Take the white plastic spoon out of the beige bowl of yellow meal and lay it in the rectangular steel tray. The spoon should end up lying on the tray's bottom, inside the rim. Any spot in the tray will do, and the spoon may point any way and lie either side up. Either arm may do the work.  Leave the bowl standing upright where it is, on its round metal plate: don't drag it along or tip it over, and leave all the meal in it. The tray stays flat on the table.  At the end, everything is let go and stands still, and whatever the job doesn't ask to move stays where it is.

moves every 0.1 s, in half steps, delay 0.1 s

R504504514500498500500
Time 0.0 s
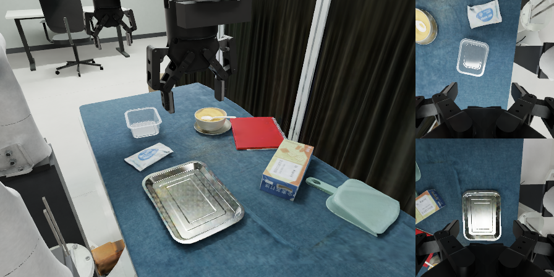C532 R497549353502600500413502451085e392466294 L428551462500600499416500446085e328466400

R506510529500496500500
R513518554500490500500
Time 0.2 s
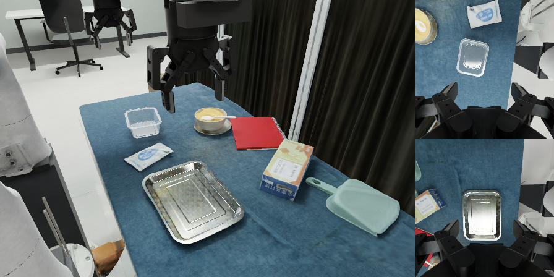C532 R497549353502600500413502451085e393466294 L428551462500600499416500446085e328466400

R517522567499486502500
R515516555499488502500
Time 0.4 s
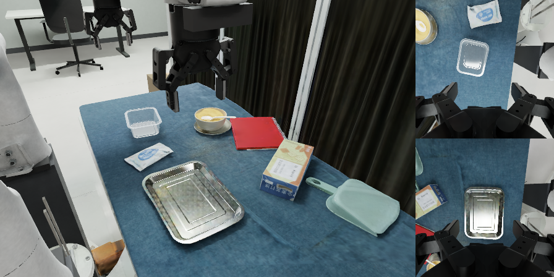C532 R498551358502600500414502448085e396464295 L428551462500600499416500446085e328466400

R515514555499490502492
R516514557500490500492
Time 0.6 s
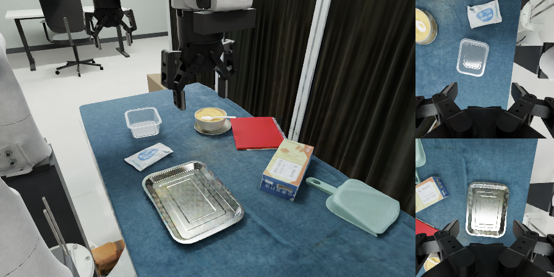C532 R499553365502600500417501444085e402462298 L428551462500600499416500446085e328466400

R516522573500486500494
R513518546500492500500
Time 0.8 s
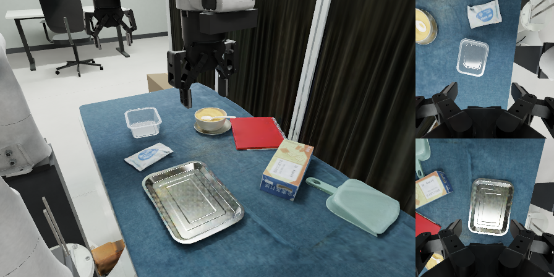C532 R501554372502600500420502440077e407460302 L428551462500600499416500446085e328466400

R513514542502492501495
R513512549502490501495
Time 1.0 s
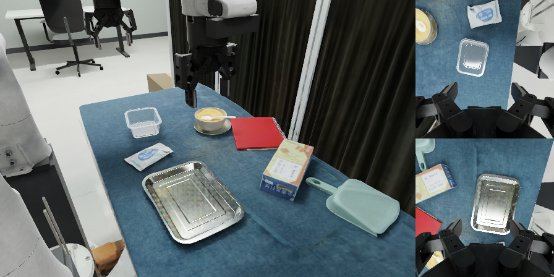C532 R502557376502600500422502438077e411459305 L428551462500600499416500446085e328466400

R517522574499486502500
R512518548499492502500
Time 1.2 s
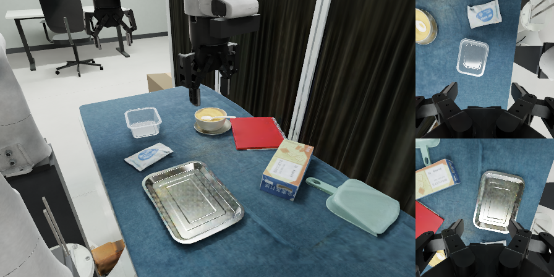C532 R504558382502600501425502434071e415458308 L428551462500600499416500446085e328466400

R513512542500492500500
R514510547500488500500
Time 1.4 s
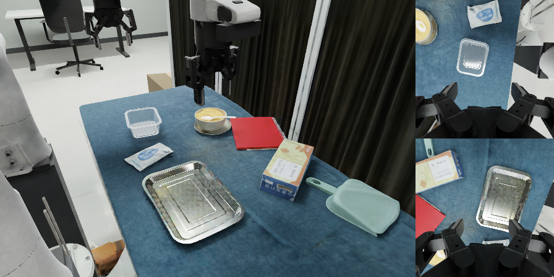C532 R505560387501600500427501432071e420458311 L428551462500600499416500446085e328466400

R517522572499486502500
R513520549499492502500
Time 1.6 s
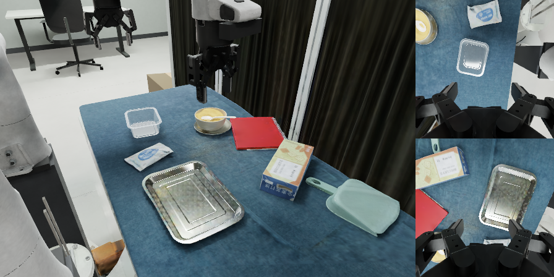C532 R506561393501600501431502428071e423458314 L428551462500600499416500446085e328466400

R517514539500492500491
R513510546498488499491
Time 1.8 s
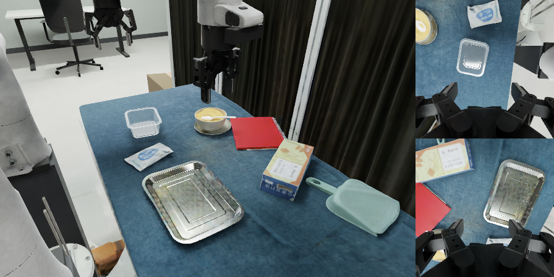C532 R508563398500600501432501427071e428458318 L428551462500600499416500446085e328466400

R517522572498486499494
R513520549500492500500
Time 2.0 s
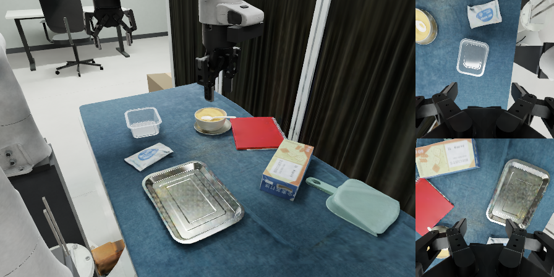C532 R509564403501600501436501423062e431459321 L428551462500600499416500446085e328466400

R516514541500492500496
R514512547500488500500
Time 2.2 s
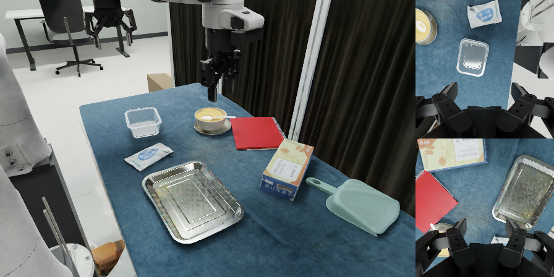C532 R510567408501600501438501421062e435460325 L428551462500600499416500446085e328466400

R516522573499486502500
R513520546497492501500
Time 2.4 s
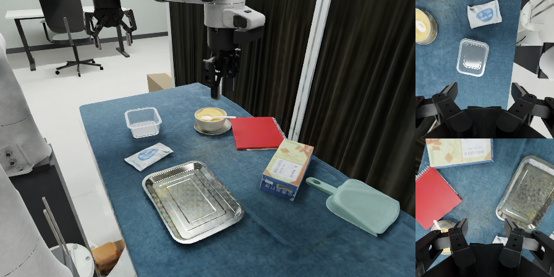C532 R511568414501600501443501418058e438461329 L428551462500600499416500446085e328466400

R515514538498492499495
R514514547500490500495
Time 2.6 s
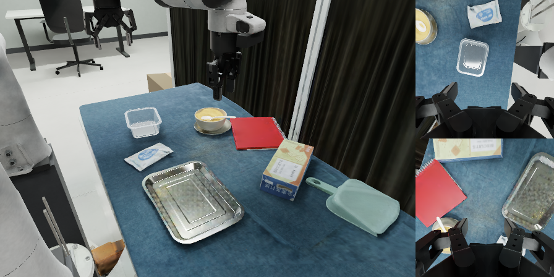C532 R513570419501600501445501416057e442463333 L428551462500600499416500446085e328466400

R515526571499486502500
R514524547499492502500
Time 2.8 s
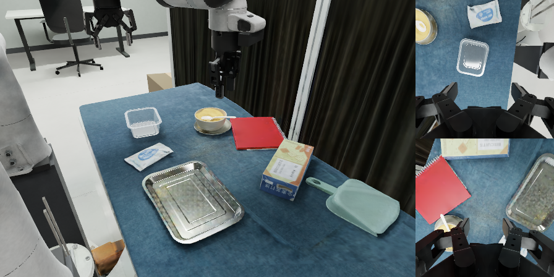C532 R514572425501600501449501414053e445464336 L428551462500600499416500446085e328466400

R514516540498492499500
R513514546498488499500
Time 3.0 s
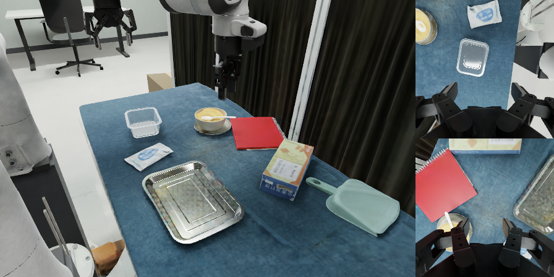C532 R515574429500600501451501413053e449467340 L428551462500600499416500446085e328466400

R516530569499486502500
R512526544499492502500
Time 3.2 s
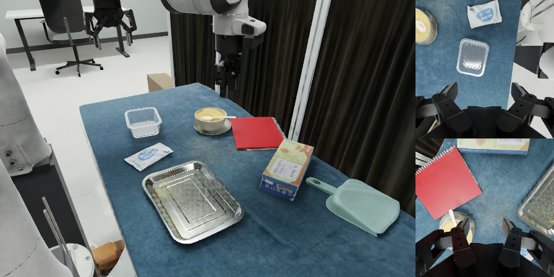C532 R516574433501600501455501411053e450468342 L428551462500600499416500446085e328466400

R515520538500492500500
R511518545498488499500
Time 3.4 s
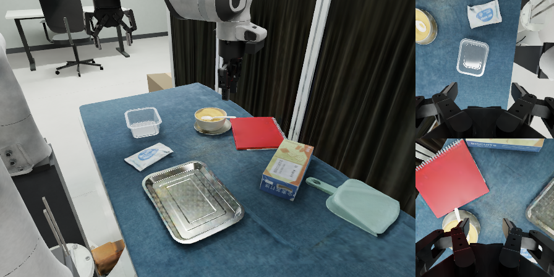C532 R518579439500600501458501409053e455473347 L428551462500600499416500446085e328466400

R513532565497486501500
R512530544497492501500
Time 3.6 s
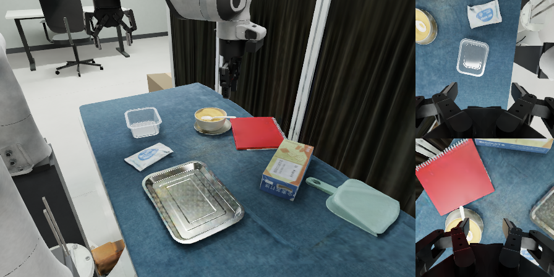C532 R519581445500600501463501407053e457475350 L428551462500600499416500446085e328466400

R514518531500494500500
R510510527500492500500
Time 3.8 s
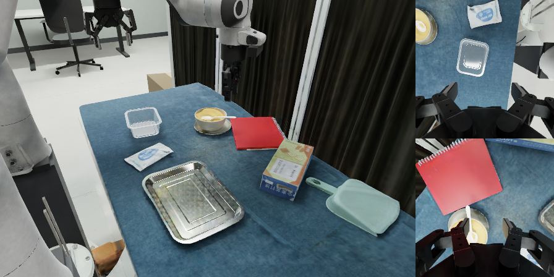C532 R520584449500600500465500406053e460480354 L428551462500600499416500446085e328466400

R508520534500492500500
R506524529499494502500
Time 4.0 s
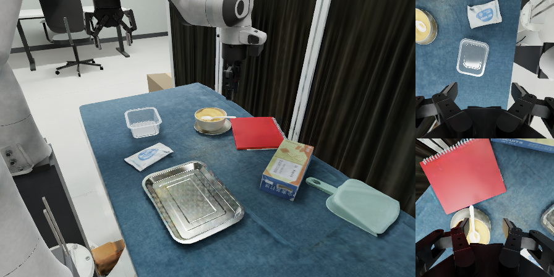C532 R521585452500600501468501405053e461481356 L428551462500600499416500446085e328466400

R507514520500494500500
R505504512
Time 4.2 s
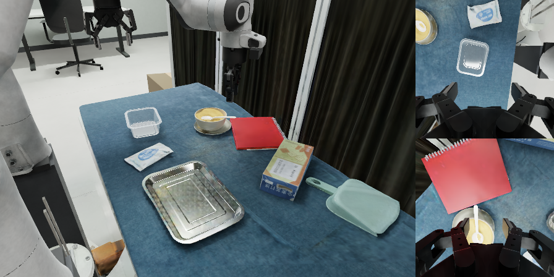C532 R521587455500600501470501405053e462484358 L428551462500600499416500446085e328466400

R503506511
R500510512498498499500
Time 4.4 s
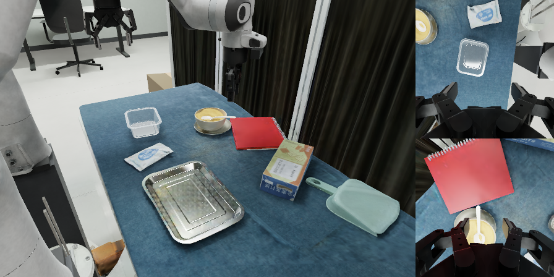C532 R522587456500600501471501404053e463485359 L428551462500600499416500446085e328466400

R504512514
R504510514497498501500
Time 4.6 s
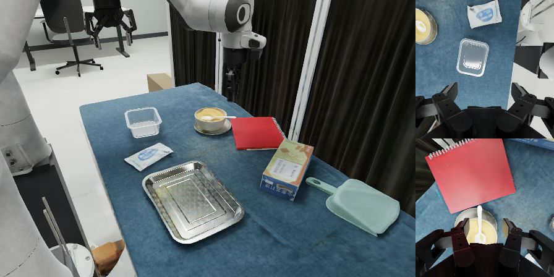C532 R522588457500600501472501404053e463486359 L428551462500600499416500446085e328466400

R505508512
R504506509
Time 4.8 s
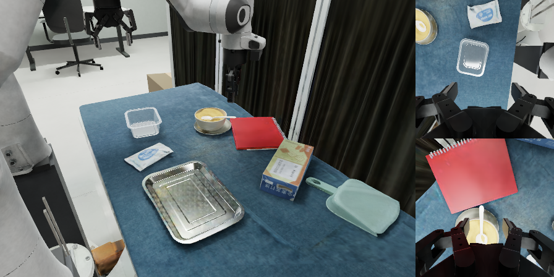C532 R522589458500600500472500404053e464488361 L428551462500600499416500446085e328466400

R502504504
hold
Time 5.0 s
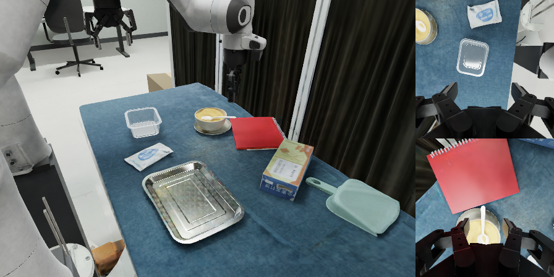C532 R523590459499600500472500404053e464489361 L428551462500600499416500446085e328466400

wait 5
R499522502500500500495
R499542502500500500495
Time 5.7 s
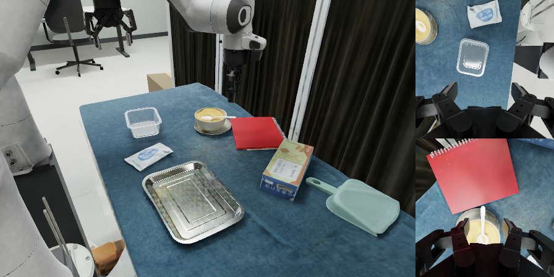C532 R523590459499600500472499404052e464489362 L428551462500600499416500446085e328466400

R500566504501502498491
R501572505501504498495
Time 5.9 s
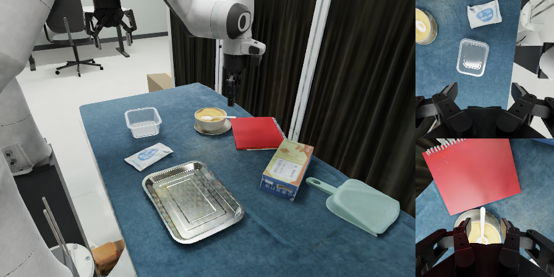C532 R522595459499600499472499404047e465491363 L428551462500600499416500446085e328466400

R500562504
R500550504500502500495
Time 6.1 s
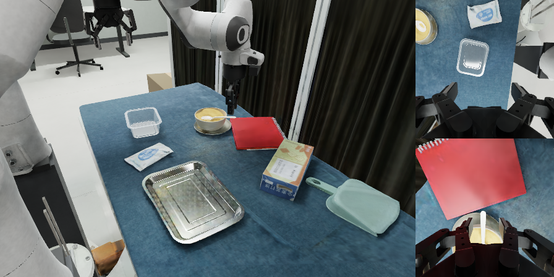C532 R522603459500600500471499404042e466494364 L428551462500600499416500446085e328466400

R502540504500500500495
R501532503500500500493
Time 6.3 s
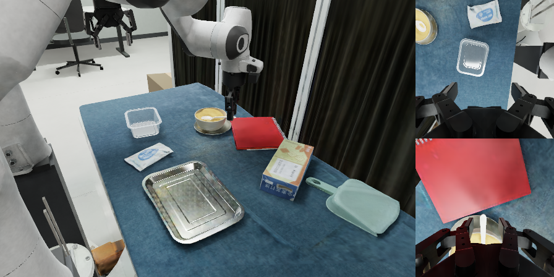C532 R522608459499600499470499404039e467496366 L428551462500600499416500446085e328466400

R501528503
R501512503503500499463
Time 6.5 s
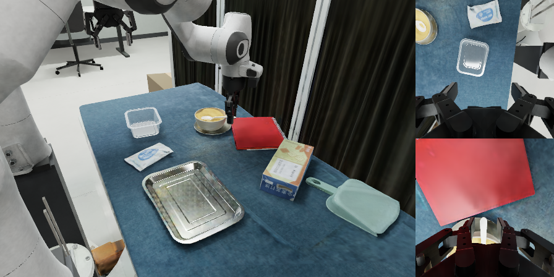C532 R522611460499600499471499404035e468498367 L428551462500600499416500446085e328466400

R501502503501500498466
R500498500500500500469
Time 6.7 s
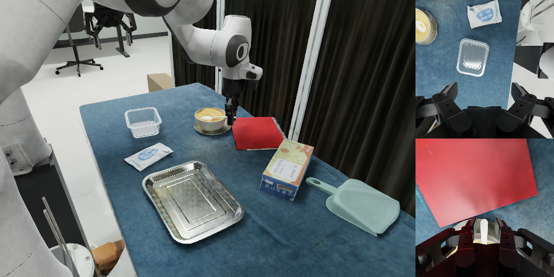C532 R523612460500600500471500404026e468499367 L428551462500600499416500446085e328466400

R498498499500500500479
R500498500500500500488
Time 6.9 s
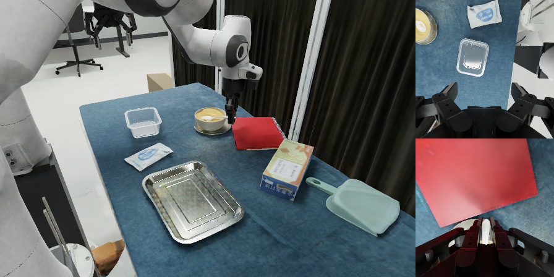C532 R523612460500600500471500404011e468499367 L428551462500600499416500446085e328466400

R498500499500500500490
R498500499500500500490
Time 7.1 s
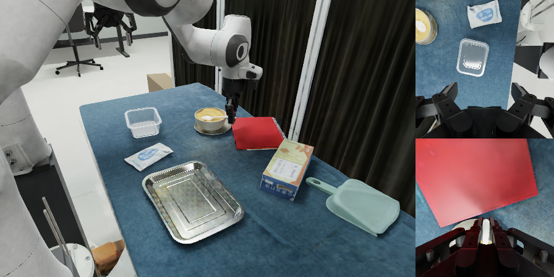C532 R523612460500600500471500404009e468499367 L428551462500600499416500446085e328466400

R498500499500500500490
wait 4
R500484500
R500470500
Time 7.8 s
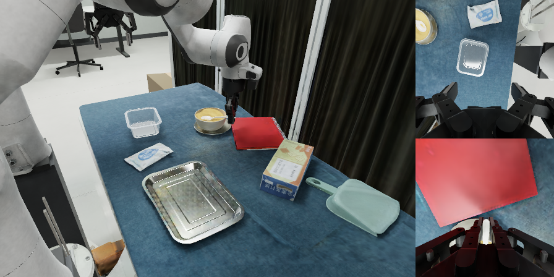C532 R522612460500600500471500404009e468498367 L428551462500600499416500446085e328466400

R497448494
R494438487
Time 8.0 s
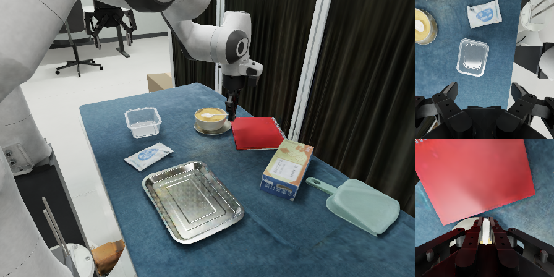C532 R523609460500600500471500404009e467497366 L428551462500600499416500446085e328466400

R493448484
R493462484
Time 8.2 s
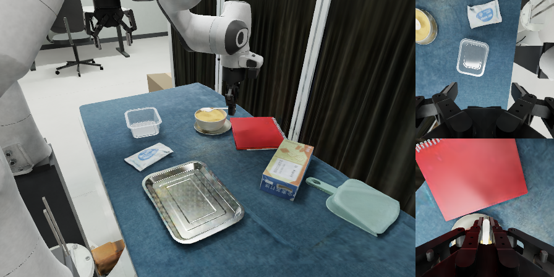C532 R522603459500600500471500404009e466493364 L428551462500600499416500446085e328466400

R496488491
R498498496
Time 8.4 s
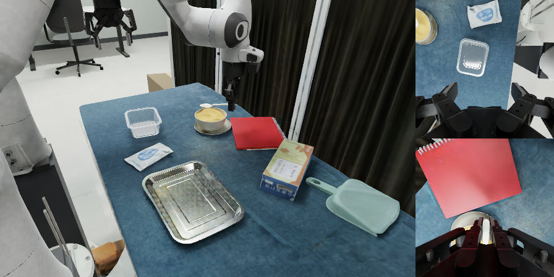C532 R522598457500600500470500404009e465490362 L428551462500600499416500446085e328466400

hold
hold
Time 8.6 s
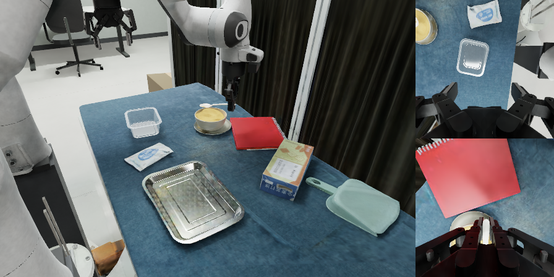C532 R521598457500600500471500404009e464490362 L428551462500600499416500446085e328466400

R496502486502502501490
R492502470502504501490
R488500445500508500490
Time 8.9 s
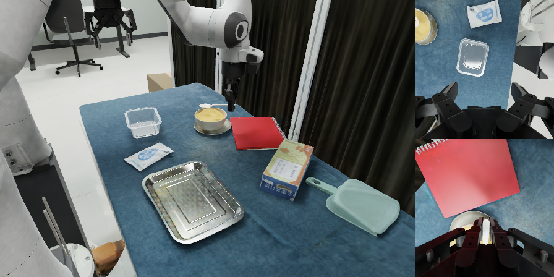C532 R521598456500600500470500405009e464489361 L428551462500600499416500446085e328466400

R483498433500510500490
R485500445500508500490
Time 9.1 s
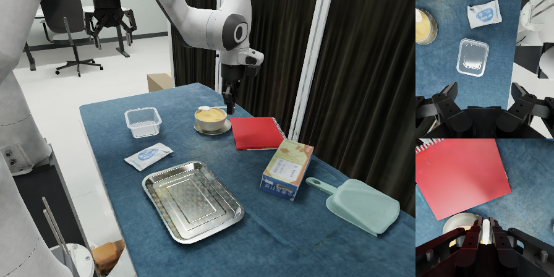C532 R520598450500600500467500406009e463485358 L428551462500600499416500446085e328466400

R485502445502508501490
R485502441500510500490
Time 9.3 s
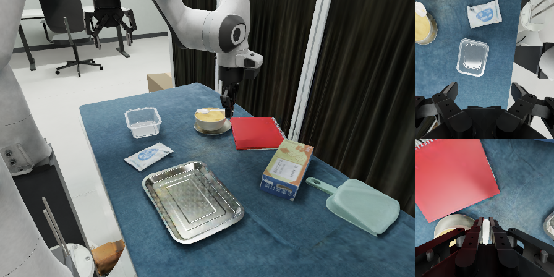C532 R518598444500600500464500407009e461481355 L428551462500600499416500446085e328466400

R483500426500510500490
R489498455
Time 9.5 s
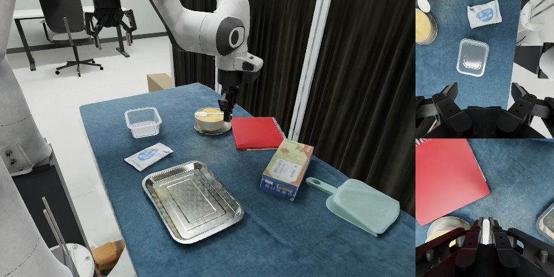C532 R517599437499600500460499408009e460478352 L428551462500600499416500446085e328466400

R487500458503506499490
R487502451500508500490
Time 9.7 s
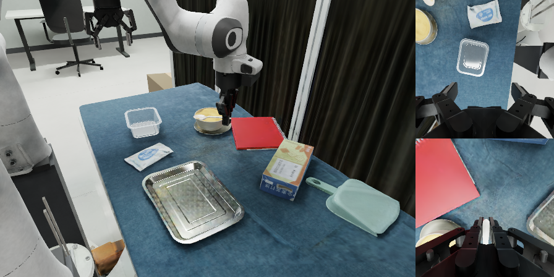C532 R516598432500600500458500409009e457475348 L428551462500600499416500446085e328466400

R482502423500510500490
R490498453
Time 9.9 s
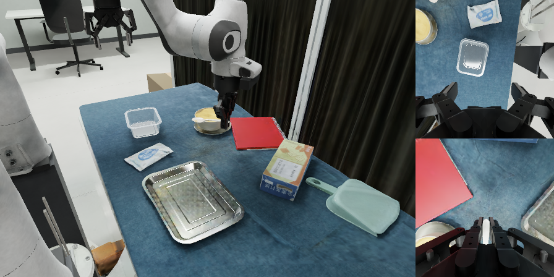C532 R514599426499600500455499411009e456473346 L428551462500600499416500446085e328466400

R488500461501504498490
R485502450500508500490
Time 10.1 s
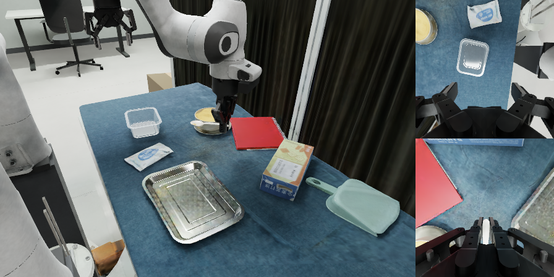C532 R513599421500600500453500412009e454470343 L428551462500600499416500446085e328466400

R483500426500510500490
R490496453
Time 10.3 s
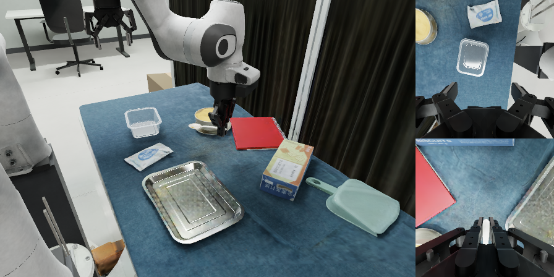C532 R512599415500600500450500413009e452468341 L428551462500600499416500446085e328466400

R491500460500504500490
R486502453500508500490
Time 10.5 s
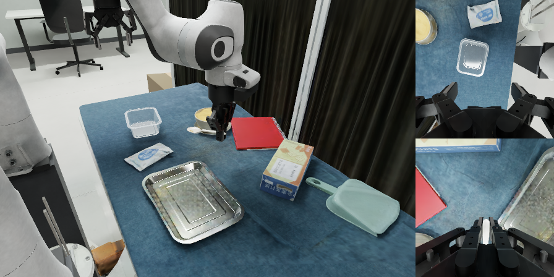C532 R511599410500600500449500414009e449466337 L428551462500600499416500446085e328466400

R483502426500510500490
R490496453
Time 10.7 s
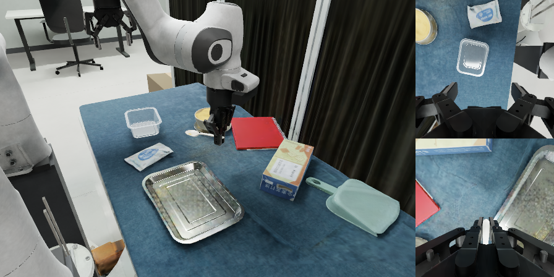C532 R509599404500600499446499416009e448465335 L428551462500600499416500446085e328466400

R488498461502504501490
R488502452502508501490
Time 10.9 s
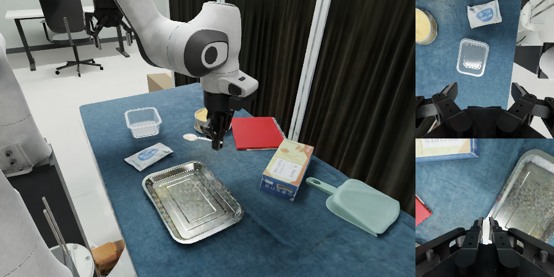C532 R508599399500600500444500417009e445463332 L428551462500600499416500446085e328466400

R484502424500510500490
R490498453
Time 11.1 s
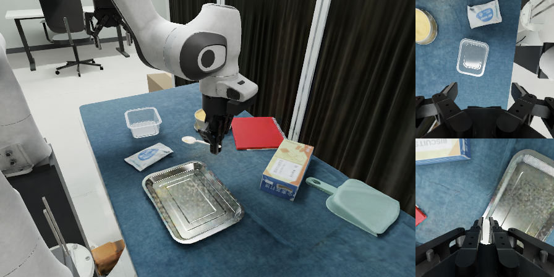C532 R507599393499600500441500419009e443462330 L428551462500600499416500446085e328466400

R487502463501504498490
R487510454500508500490
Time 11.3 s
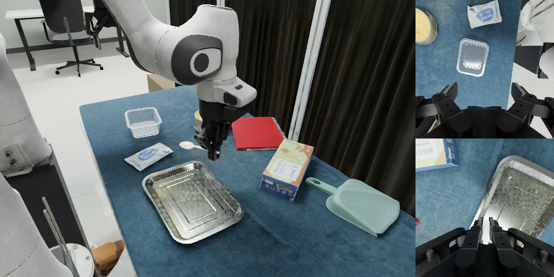C532 R506599388500600500440500420009e440461327 L428551462500600499416500446085e328466400

R483514426500510500490
R486524432501508498490
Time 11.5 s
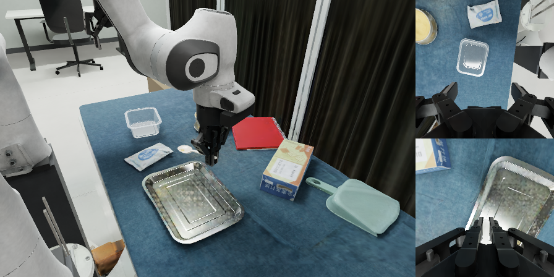C532 R504601382500600500437500422009e439460325 L428551462500600499416500446085e328466400

R489538447501504498490
R487550454500504500490
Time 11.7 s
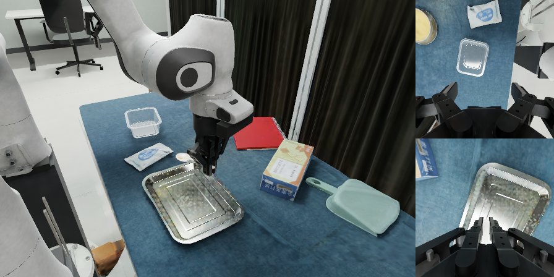C532 R503602377500600500435500424009e437460323 L428551462500600499416500446085e328466400

R498532471
R500528484
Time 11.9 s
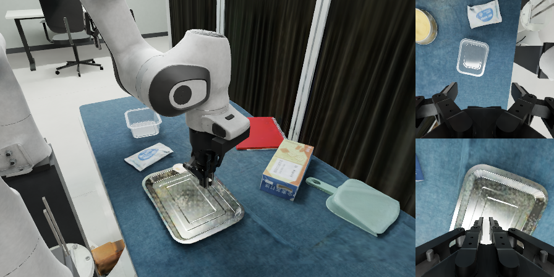C532 R501607372500600500434500425009e439460324 L428551462500600499416500446085e328466400

R500530491
R497540485
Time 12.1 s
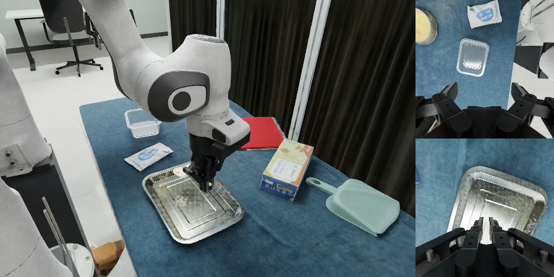C532 R501610370500600500433500425009e441461325 L428551462500600499416500446085e328466400

R501534487
R502522492
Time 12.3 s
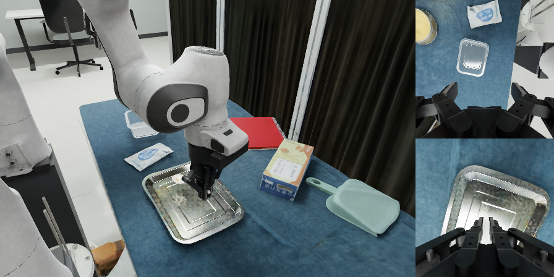C532 R500614368500600500433500425009e444462327 L428551462500600499416500446085e328466400

R502514497
R502512497
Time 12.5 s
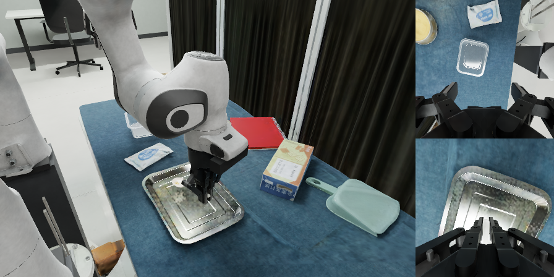C532 R500616367500600500433500425009e446462328 L428551462500600499416500446085e328466400

R500512496
R500516496
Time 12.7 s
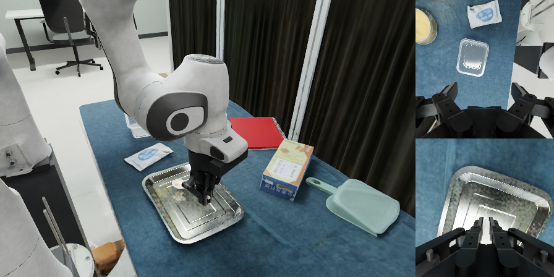C532 R500617367500600500433500425009e447463328 L428551462500600499416500446085e328466400

R501518494
R503516495
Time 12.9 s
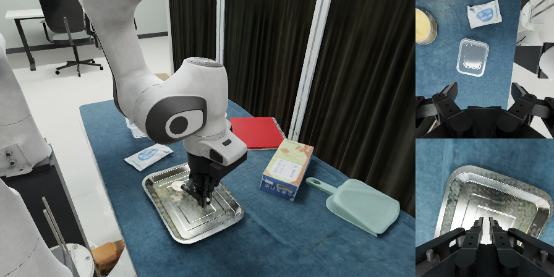C532 R500619366500600500433500425009e448463329 L428551462500600499416500446085e328466400

R502510497
R502504501
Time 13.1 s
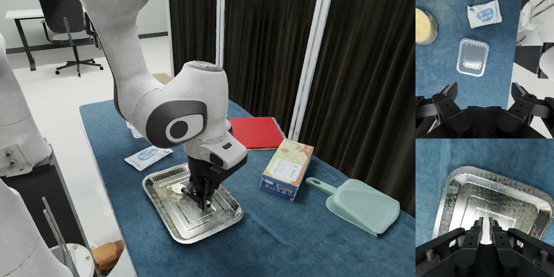C532 R500620366500600500433500425009e449464329 L428551462500600499416500446085e328466400

hold
hold
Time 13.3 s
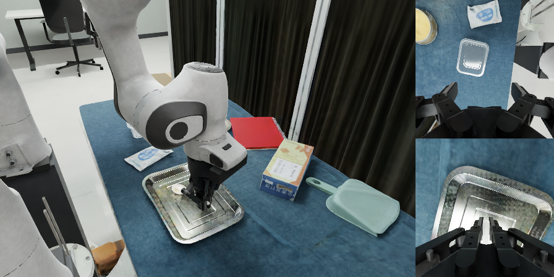C532 R500620366500600500433500425009e450464329 L428551462500600499416500446085e328466400

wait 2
R502500501500500500518
R500500500500500500518
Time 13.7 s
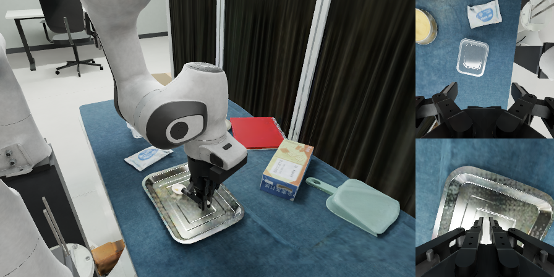C532 R500620366500600500434500425010e450464330 L428551462500600499416500446085e328466400

R500496500500500500536
R500494500500500500527
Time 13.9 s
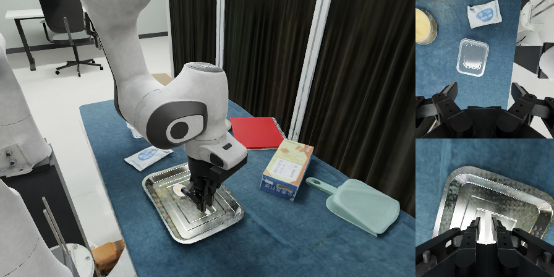C532 R500620366500600500434500425023e450464329 L428551462500600499416500446085e328466400

R500480500500500500540
R498466499500500500534
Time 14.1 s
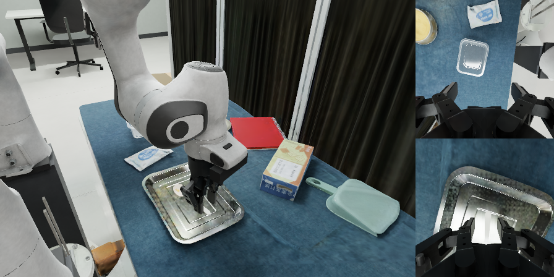C532 R500620366500600500434500425037e449464329 L428551462500600499416500446085e328466400

R498438499500500500539
R497422498500500500530
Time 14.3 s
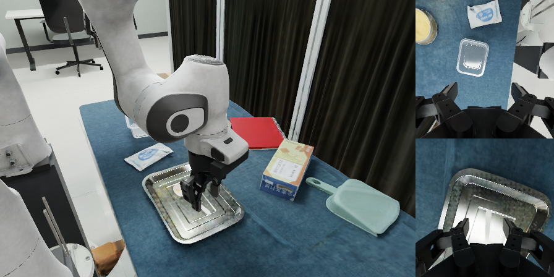C532 R501615366500600500434500425059e445462327 L428551462500600499416500446085e328466400

R497412498502500501521
R495416497501500503513
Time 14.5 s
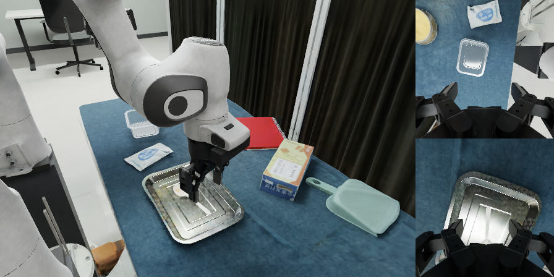C532 R501607366501600500434500425077e437460322 L428551462500600499416500446085e328466400

R496440500
R497456501
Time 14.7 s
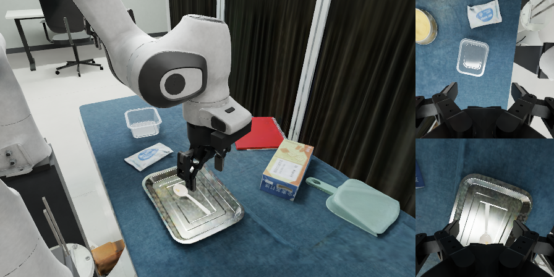C532 R501599366500600500433500425084e430458317 L428551462500600499416500446085e328466400

R497482501
R496494500
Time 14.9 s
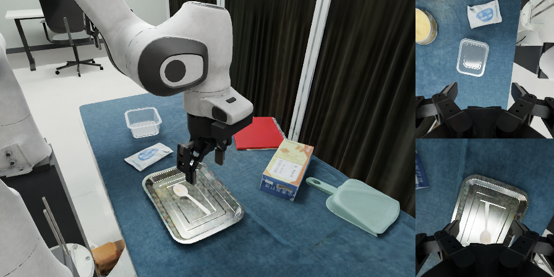C532 R501596366500600500433500425084e427458316 L428551462500600499416500446085e328466400

hold
hold
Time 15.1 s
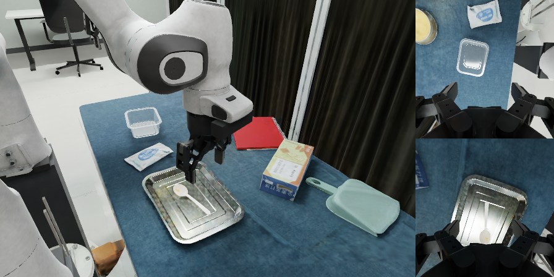C532 R501595366500600500433500425084e427458315 L428551462500600499416500446085e328466400

hold
hold
hold
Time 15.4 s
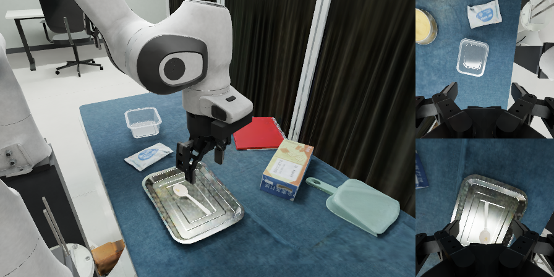C532 R500595366499600500433500425084e427458315 L428551462500600499416500446085e328466400

hold
hold
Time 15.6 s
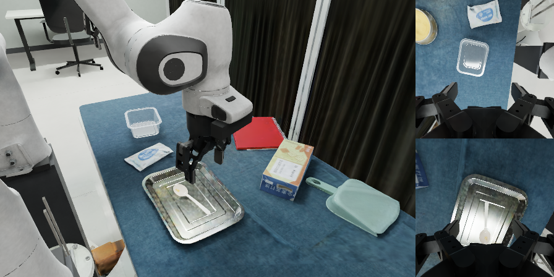C532 R500595366499600500434500425084e427458315 L428551462500600499416500446085e328466400

hold
hold
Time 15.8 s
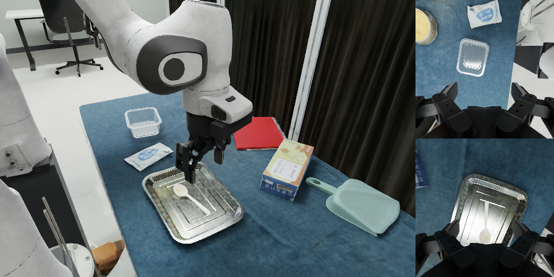C532 R500595366499600500434500425084e427458315 L428551462500600499416500446085e328466400

hold
hold
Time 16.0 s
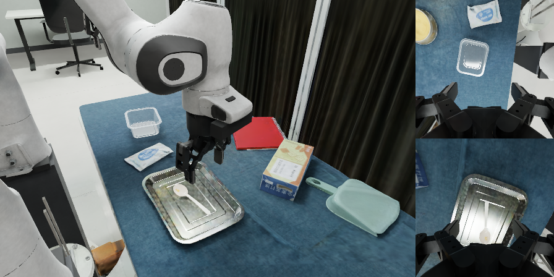C532 R500595366499600500434500425084e426458315 L428551462500600499416500446085e328466400

hold
hold
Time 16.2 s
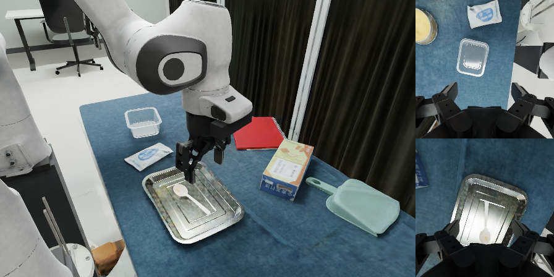C532 R500595366499600500434500425084e426458315 L428551462500600499416500446085e328466400

hold
hold
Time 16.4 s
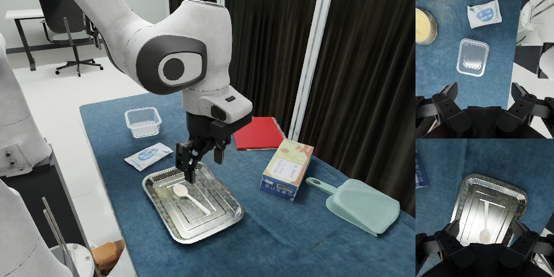C532 R500595366499600500434500425084e426458315 L428551462500600499416500446085e328466400

done
